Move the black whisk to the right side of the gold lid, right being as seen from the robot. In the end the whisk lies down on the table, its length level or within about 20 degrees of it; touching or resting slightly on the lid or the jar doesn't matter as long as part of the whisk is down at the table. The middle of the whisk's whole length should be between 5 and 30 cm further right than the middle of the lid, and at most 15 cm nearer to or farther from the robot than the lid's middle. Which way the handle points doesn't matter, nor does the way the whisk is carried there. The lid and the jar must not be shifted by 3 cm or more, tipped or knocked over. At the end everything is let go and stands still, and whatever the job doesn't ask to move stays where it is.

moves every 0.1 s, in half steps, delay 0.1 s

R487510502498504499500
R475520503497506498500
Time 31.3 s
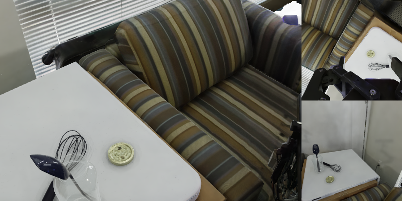C544 R553556368486597520465514407087e678500320

R439546507490516496500
R408568512484526495500
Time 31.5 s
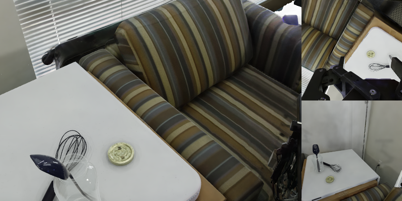C544 R551557368486597520464514408087e677498320

R377592516476540490500
R355606522467552485500
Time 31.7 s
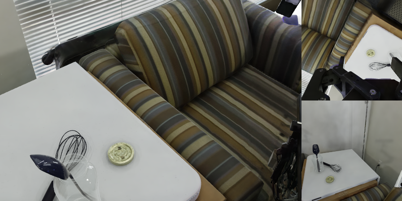C544 R548560368486597518460511409087e673495322

R339614526462562481500
R330618529457568478500
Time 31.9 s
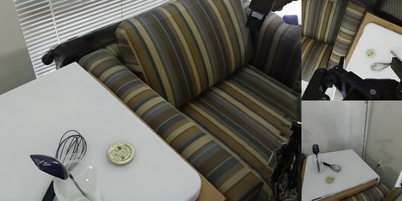C544 R537569369491599511447505415087e657485326

R323620528454574476495
R322622527453576478495
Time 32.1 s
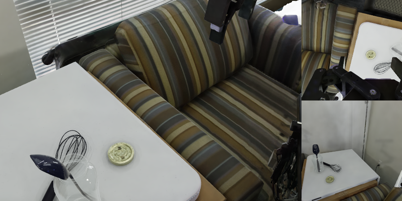C544 R530576370495600504437500422087e644479330

R320620526451578477488
R322620527450580479491
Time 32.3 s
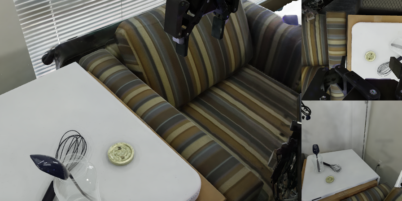C544 R515587372501599490421495440081e620476339

R324618526451580480485
R330618525453578478491
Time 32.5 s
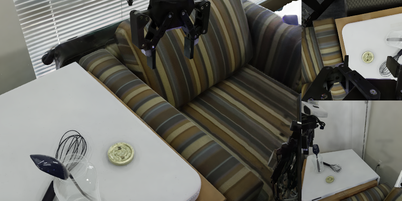C544 R503596373502597478410492458072e603479347

R334618518453574478485
R337618510453572478491
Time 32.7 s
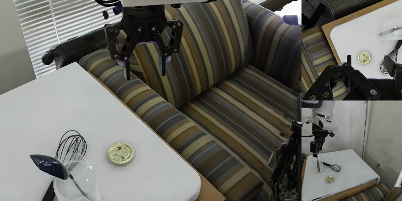C544 R492605375500594467403492477063e589486354

R339620502456564480485
R342624497459560482491
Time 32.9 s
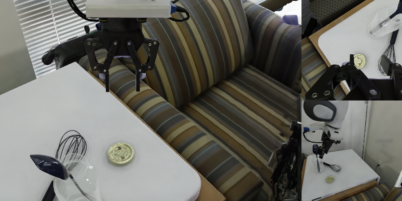C544 R484612375498591459401494492055e580492359

R350628485466546486489
R355632472473536491495
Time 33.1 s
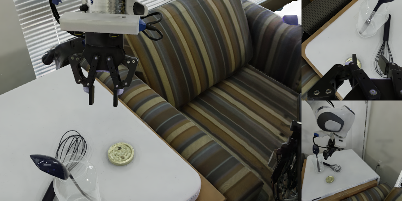C544 R473622375495587452400498508046e570502364

R371626461481522493500
R383618454488512497500
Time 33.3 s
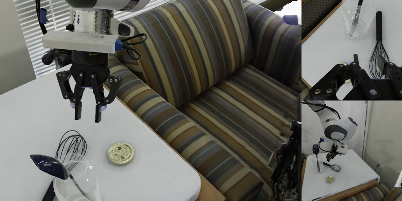C544 R462635373492584446402502519041e561516368

R407592460492508498500
R426568468496506500500
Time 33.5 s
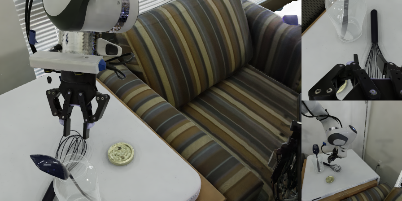C544 R455644370492583444402504521041e555526369

R448534485496506500500
R465512495497506501500
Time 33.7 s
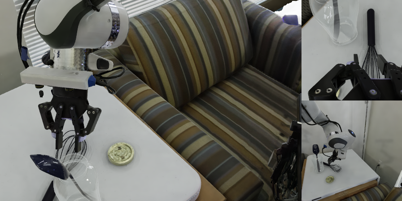C544 R451650367492582444402505521041e552533369

R478498501
R487492502
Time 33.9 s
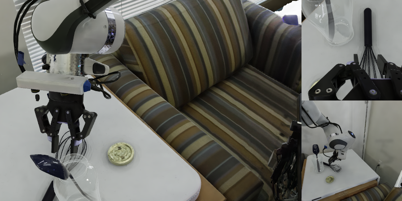C544 R449652367491582444402504521041e551535368

R491492499
R494494499
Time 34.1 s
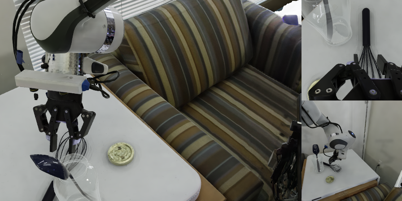C544 R448652367491582444402504522041e551536368

R498496496
R500498496
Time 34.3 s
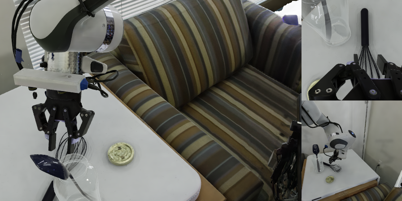C544 R447651367490582444403504523041e551536368

R500500496
hold
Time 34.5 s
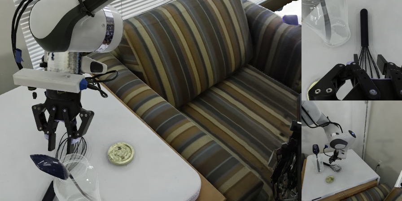C544 R447651367490582444403504523041e551536368

hold
hold
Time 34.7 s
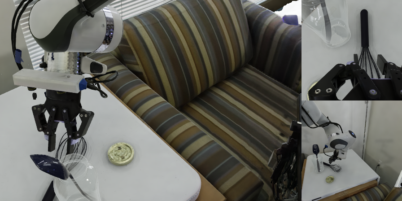C544 R447651367490582443403504523041e551536368

hold
hold
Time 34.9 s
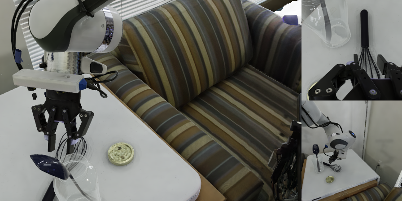C544 R447651367490582443403505523041e551537368

R498508492
R494520482
R485542463
R477562449
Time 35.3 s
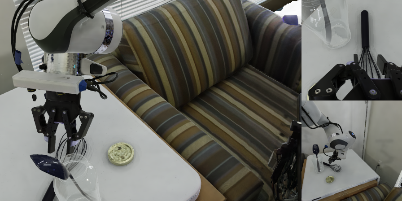C544 R447652365491581442403505523041e551537368

R474572447
R472576450
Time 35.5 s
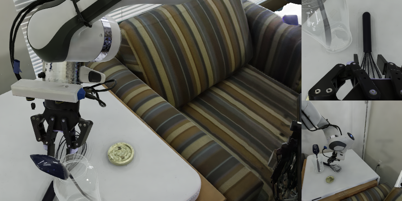C544 R447656361492581441403506522041e550540367

R475566461504504505500
R477554472504504505500
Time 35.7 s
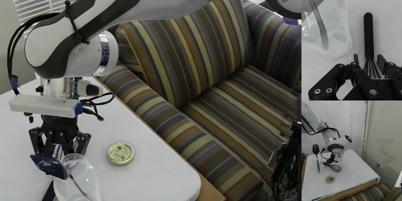C544 R446661357492581441403507522041e548544366

R479538485504504505500
R482526491
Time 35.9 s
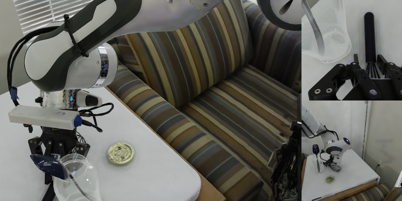C544 R445665354492581441403506522041e547547365

R485516498
R486510501
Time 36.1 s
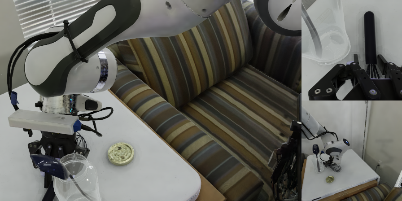C544 R445667353491580441403506523041e547549364

R487506502505502503488
R489506503505502503488
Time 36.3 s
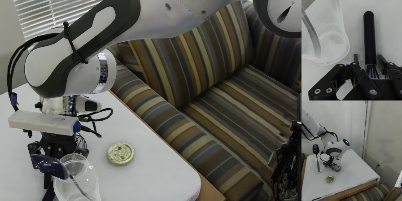C544 R444667353491580441403506523041e547549364

R490506501503502502461
R493508500503502502470
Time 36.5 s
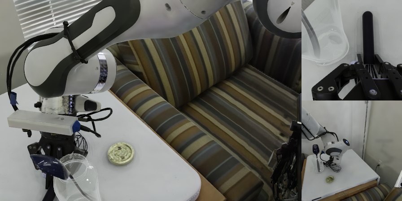C544 R444667353491580441403506523029e547549364

R493508500503502502471
R496506500503500502478
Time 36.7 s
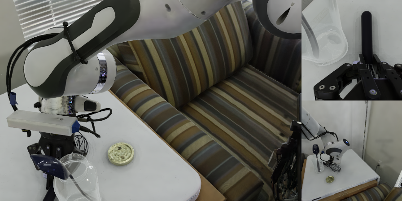C544 R444667353490581442403505523022e547550364

R496498502503500502478
R500488504502500501478
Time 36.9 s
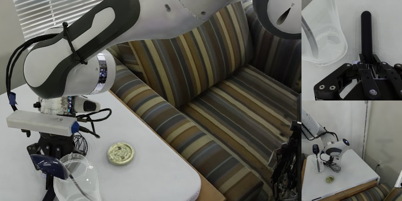C544 R443667353490581442403505524021e547550364

R503464518
R507440530
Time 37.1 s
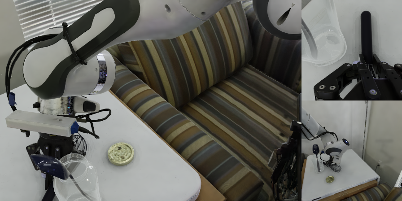C544 R443667353490581442403504524021e547549364

R512424545
R518414558
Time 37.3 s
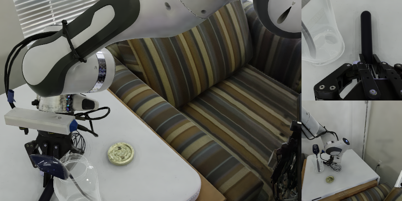C544 R441665355488581443403503524021e547549364

R528430546
R534452528500496493490
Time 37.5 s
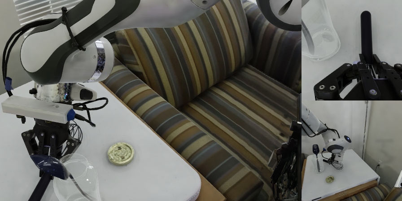C544 R440660359486581444403501526021e548546365

R538470511498496492490
R537480501498494492490
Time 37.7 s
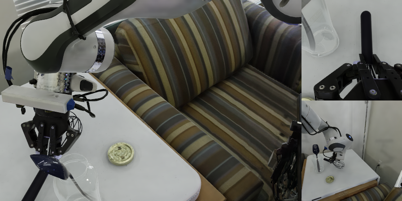C544 R440658361486581444403501526021e548545366

R538482500498494492490
R534480502500494493490
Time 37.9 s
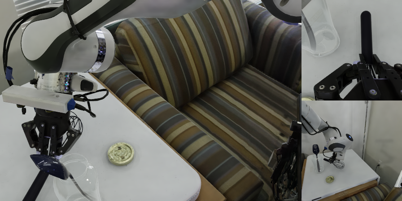C544 R440658361486581443403502526021e548545366

R530480504500496493490
R523484505
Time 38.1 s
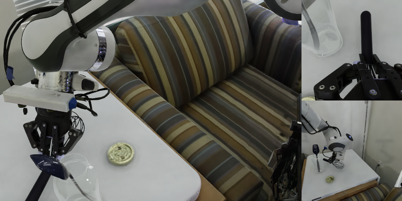C544 R441657361487581443403503525021e548544366

R516492505
R508500502
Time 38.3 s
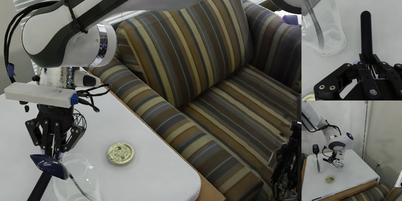C544 R444655361489581443403504524021e549541366

R503504499
R498506499
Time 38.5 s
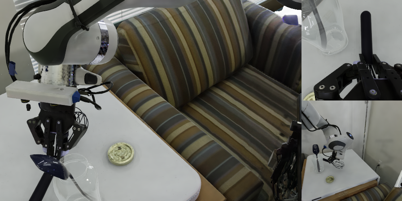C544 R445655361490581443403505524021e549540367

R496504500
R493502500
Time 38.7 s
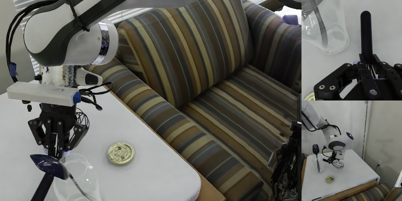C544 R445655361491582443403505524021e549540367

R493502500
R493502500
R493502500
R493502500
R493502500
R498502515
R504502528
R518504567500496504490
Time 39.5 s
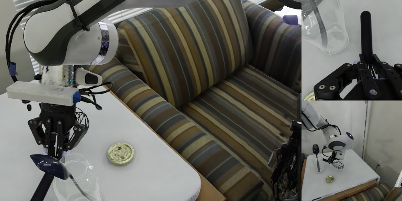C544 R445655362490582443403505524021e549540367

R532504601500494507490
R545502633500484512490
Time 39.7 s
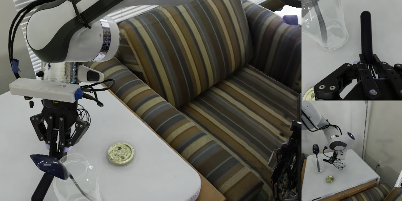C544 R445655364490582444403505524021e550540368

R554502650498476518490
R551508646499472521490
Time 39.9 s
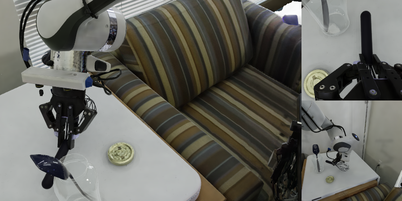C544 R449655377490582444402502522021e552540373

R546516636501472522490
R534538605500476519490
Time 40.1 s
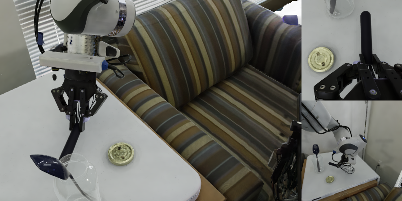C544 R454654389489582444401498517016e554541378

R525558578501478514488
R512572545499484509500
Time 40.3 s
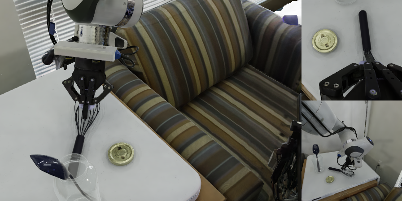C544 R457656398488582443401494512001e556543382

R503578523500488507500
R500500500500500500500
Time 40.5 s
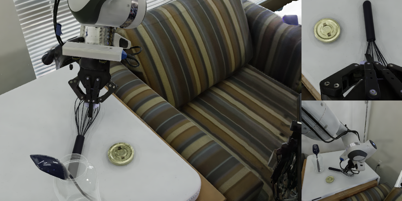C544 R459660402489581443401493510000e557547384

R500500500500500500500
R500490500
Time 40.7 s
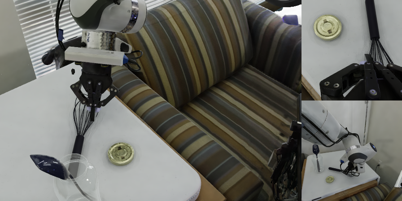C544 R459662402489581442401493509000e556550384

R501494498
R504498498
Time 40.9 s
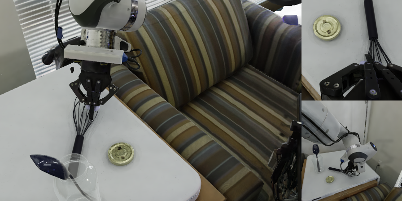C544 R459661402489581443401493510000e557550384

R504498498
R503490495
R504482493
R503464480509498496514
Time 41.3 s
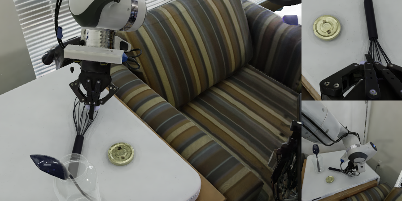C544 R459661402489581443401493510000e557549384

R501450468518496494508
R493454446537494490533
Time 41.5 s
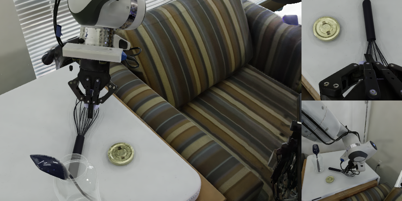C544 R458659401489582443401493509007e556547383

R487464429551492486525
R485482421553492486540
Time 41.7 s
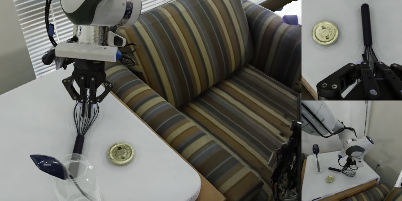C544 R456656398491586450400494507016e555542379

R489494423551492486537
R497502447536496491532
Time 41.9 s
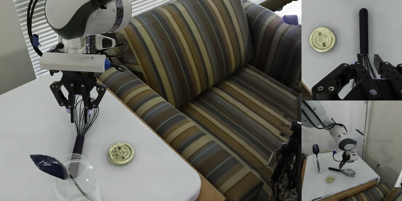C544 R453654391496592461400497504033e552537371

R506506471522498495523
R513506498510500499514
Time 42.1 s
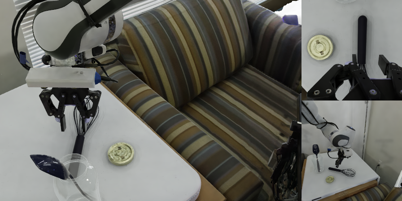C544 R451654385499595470400500502051e550535365

R515504514504502500506
R514500516
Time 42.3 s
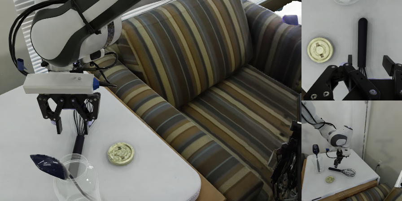C544 R452654384500596472400500502061e550534363

R509498508
R508498502
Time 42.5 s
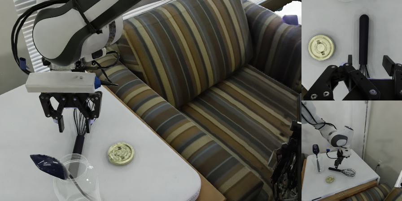C544 R452655385500596472400501503061e550534364

R507498500
R505498499
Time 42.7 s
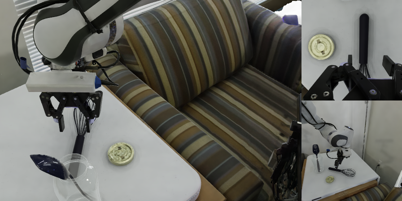C544 R452655386499596473400500503061e550534364

R504498498
R502498497
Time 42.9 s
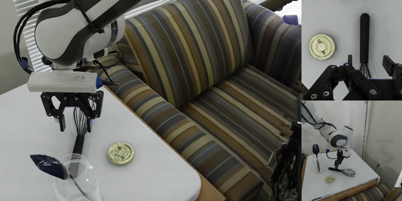C544 R453655386499596473400500504061e550533364

hold
hold
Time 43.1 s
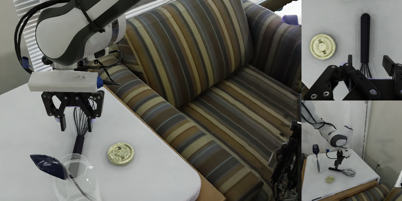C544 R453654386499596473400500504061e551532364

R498502496
R497502498
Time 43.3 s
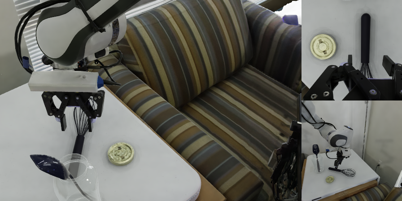C544 R453654385499596473400500504061e551532364

hold
hold
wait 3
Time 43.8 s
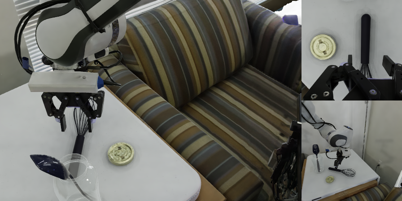C544 R453654385499596473400500503061e551532363

R495516497
R494530494
R493556489
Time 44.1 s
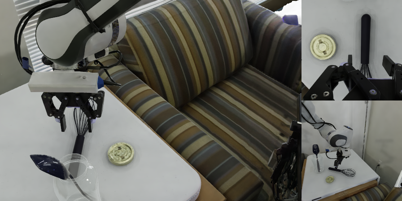C544 R453654385499596473400500503061e551532363

R492576486
R489582487502502501495
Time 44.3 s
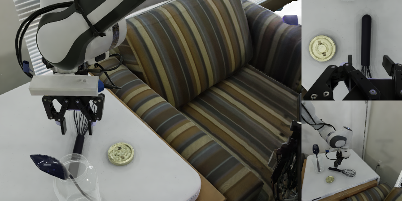C544 R454657384499596473400500503061e550533363

R488576488502502501495
R484558492502502501495
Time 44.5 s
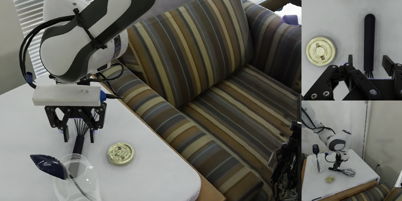C544 R454663383499596473400500503058e549536363

R482540496
R481524500499502502487
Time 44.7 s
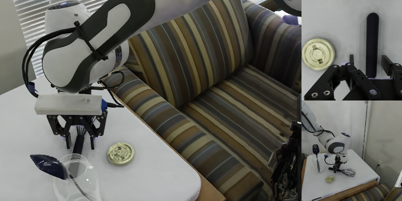C544 R455666382500597474400500503056e549538363

R483514501499502502488
R485510502499502502477
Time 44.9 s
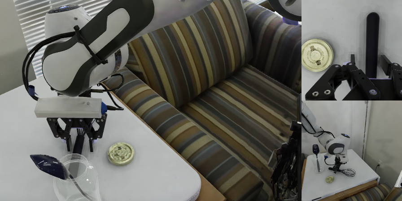C544 R454668382500597474400500502052e548540363

R487510502499502502486
R487512502499502502460
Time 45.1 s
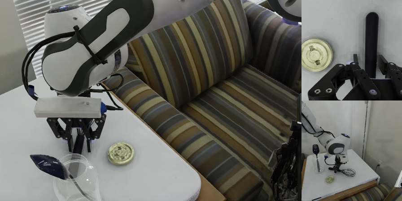C544 R454668382499597474400500502038e548540363

R487512502499502502466
R490512501497502501470
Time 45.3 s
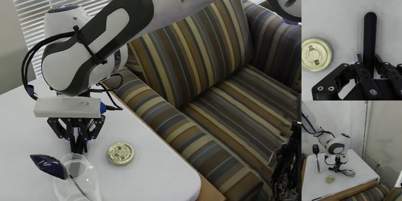C544 R453668382499597474400500502026e548540363

R493510500498502499477
R495498501498502499477
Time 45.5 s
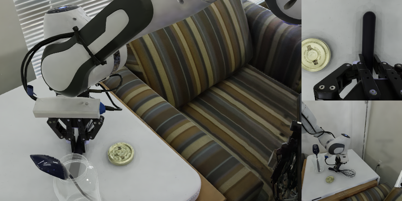C544 R453668382499597474400499502022e548541363

R497486501498502499478
R502468508
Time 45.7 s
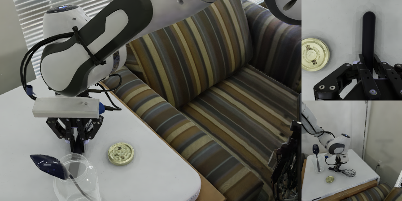C544 R452668382498597474400499502022e548541363

R506450518
R511452516
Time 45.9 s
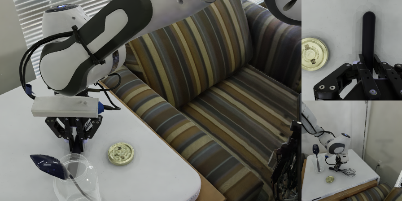C544 R451667383498597474400498502022e548541363

R514458511
R518468504
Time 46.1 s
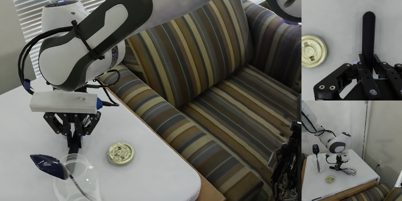C544 R450665384497597475400497503022e548540363

R521476501497500493490
R522480499497500493490
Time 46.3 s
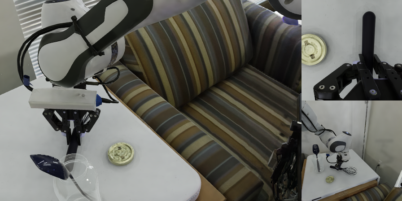C544 R450664385496597475400497503022e548540363

R522482499497500493490
R519482500
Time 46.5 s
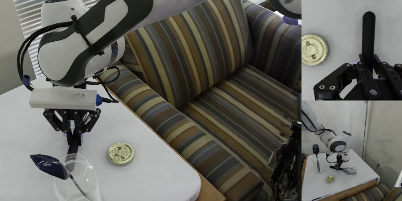C544 R451664384497597474400498503022e549539363

R514486499
R512492500
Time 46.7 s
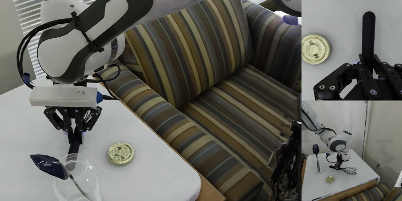C544 R452663384498596474400499503022e549538364

R508498498
R504502498
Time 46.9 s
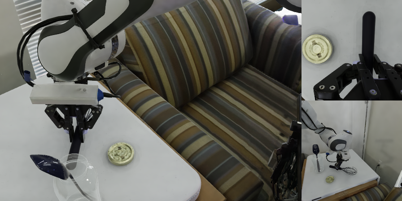C544 R453662384499596473400500503022e549537364

hold
hold
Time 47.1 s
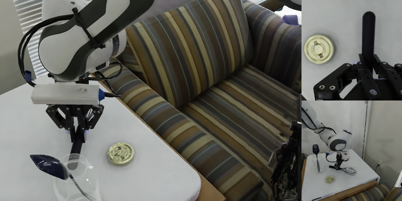C544 R453662384499596473400500503022e549537364

R496502500
R495500501
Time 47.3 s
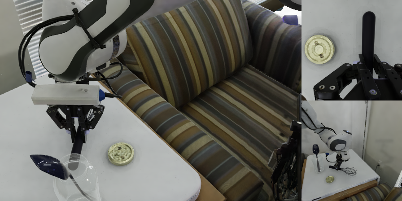C544 R454662384500596473400500503022e549537364

R495500501
R495500501
R495500501
R495500501
R495500501
R496500510
R500500519
R510502541
R517504560
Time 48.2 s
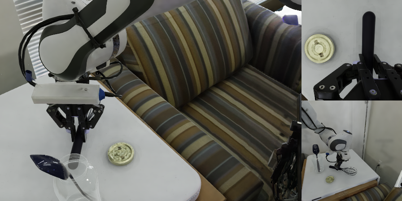C544 R454662385499596473400500503022e549537364

R521516569
R522528567
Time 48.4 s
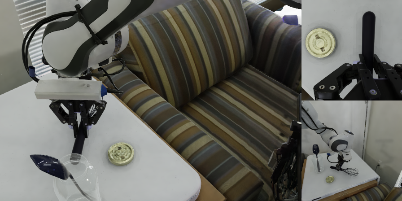C544 R454662388499597474400500504022e550537365

R516542547
R509554527
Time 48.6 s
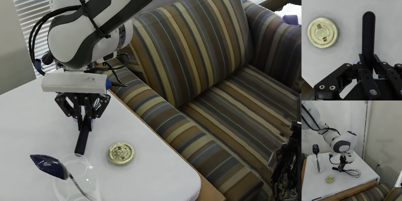C544 R457662395499597474400500506022e550537368

R500552512
R492544505
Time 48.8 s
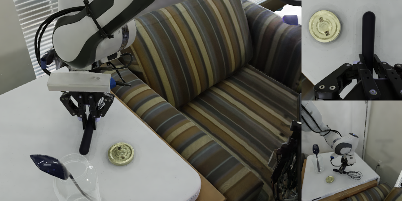C544 R459665397499596474400501506022e551538369

R489532503
R486522503500496504490
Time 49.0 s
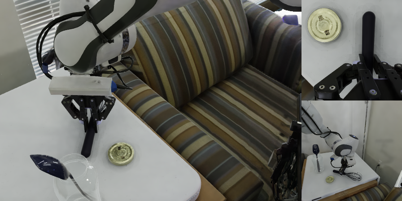C544 R459667397500596473400501505022e550540369

R488516504500496504490
R489516503500496504490
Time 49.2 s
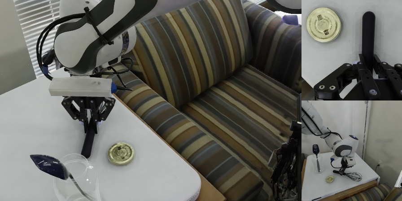C544 R459668397500596473400501505022e550541369

R489516503500496504490
R489516503
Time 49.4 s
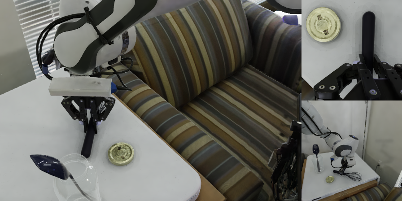C544 R459668397500596474400501505022e550541369

R489514503
R492512502
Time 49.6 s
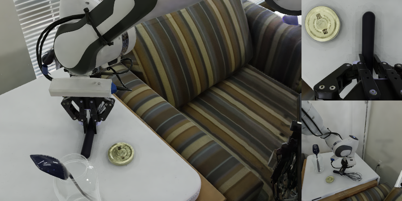C544 R458668397499596474400500504022e550542369

R495510501
R497510501
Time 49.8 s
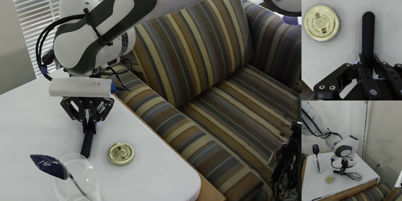C544 R458668397499596474400500504022e550542369

R497510501
R497510501
R497510501
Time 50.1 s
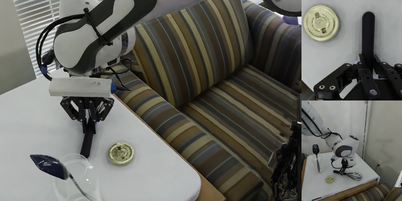C544 R458668397499596473400500504022e550542369

R497510501
R497510501
R497510501
R497510501
R498510499
R498510499
R498510499500500500520
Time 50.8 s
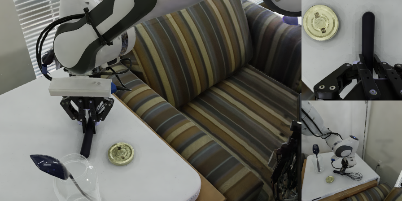C544 R458668397499596473400499504022e550542370

R498510499500500500520
R498510499500500500532
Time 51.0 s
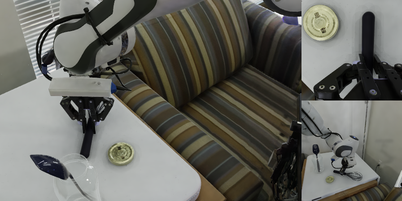C544 R458669397498596473400499504026e550542370

R500506500500500500525
R501488503500500500520
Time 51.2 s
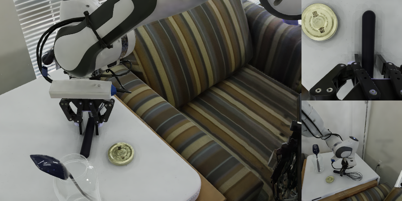C544 R457670397498596473400499504042e550544370

R502478504500500500512
R503452511500500500515
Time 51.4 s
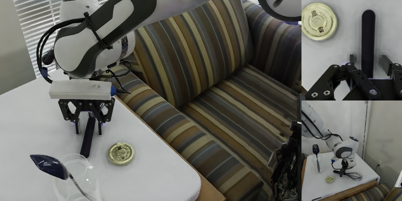C544 R457670397498596473400499503057e550544370

R505432515501500498512
R508398521499500497526
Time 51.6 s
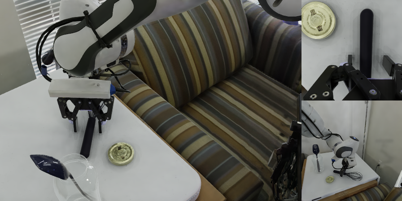C544 R456669398497596474400498504066e550544370

R515370526498498496517
R523366524499498495516
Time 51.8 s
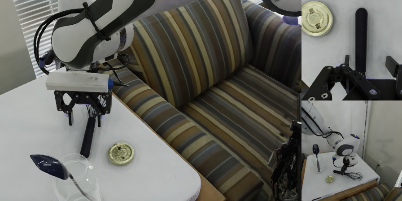C544 R455666400496597474400497504071e550543370

R530376520500498493507
R536414510501498491500
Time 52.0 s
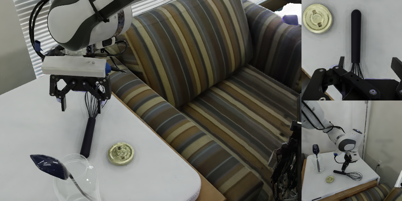C544 R453655403494596473400495504088e552538371

R539450501500498488500
R543474496500498488500
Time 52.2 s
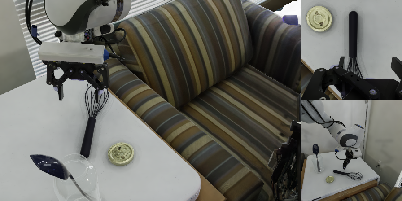C544 R452649404494596473400495504087e553535371

R541484495502498489500
R540484496502498489500
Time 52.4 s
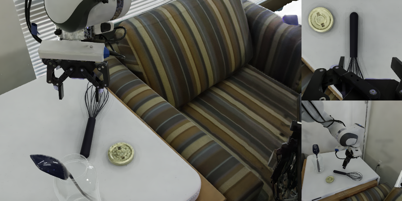C544 R453649404494596473400495504087e553534371

R537480497502498489500
R532480498502498492500
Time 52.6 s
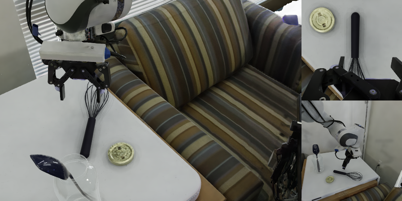C544 R454649404495596472400496504087e553533371

R525484497502498492500
R516490496
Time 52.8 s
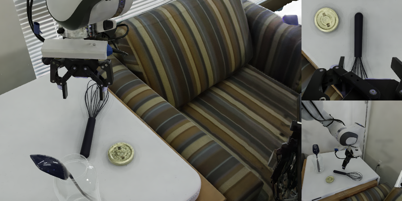C544 R456648404497596472400497504087e553532371

R509498496
R502504497
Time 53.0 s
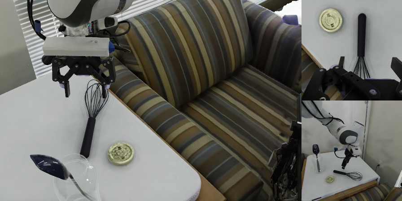C544 R457646404498596473400499503087e554530371

R498506499
R495506501
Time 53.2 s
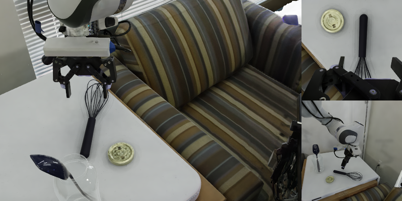C544 R458646403499596473400500502087e554529370

R493504503
R492504505
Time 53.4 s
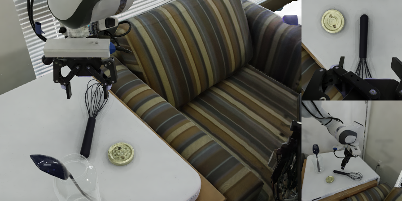C544 R459646403500596473400500502087e554529370

R493504503
R493504503
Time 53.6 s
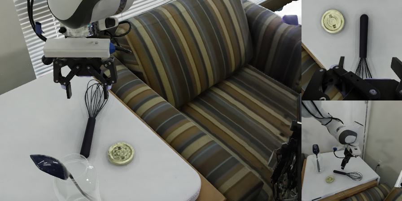C544 R459646403500596473400501503087e554529370

R493504503
R493502503
R493502503
R493504503
R493504503
R495504501
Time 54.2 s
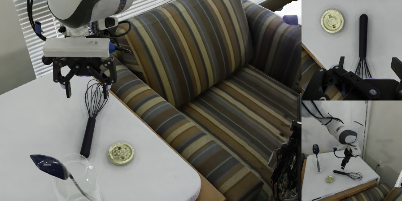C544 R458646403500596473400500503087e554530370

R496504502
R497504501
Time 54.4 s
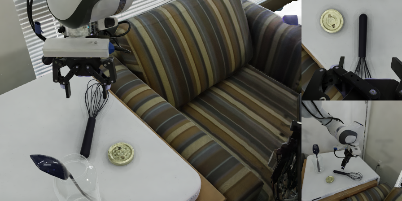C544 R458646403499596473400500503087e554530370

hold
hold
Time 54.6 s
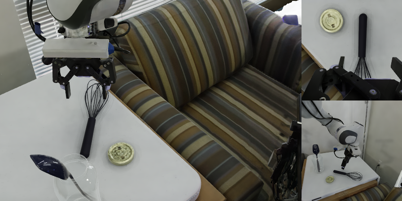C544 R458647403499596473400500503087e554530370

hold
hold
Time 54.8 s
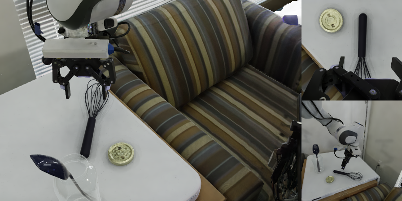C544 R458647403499596473400500503087e554530370

done
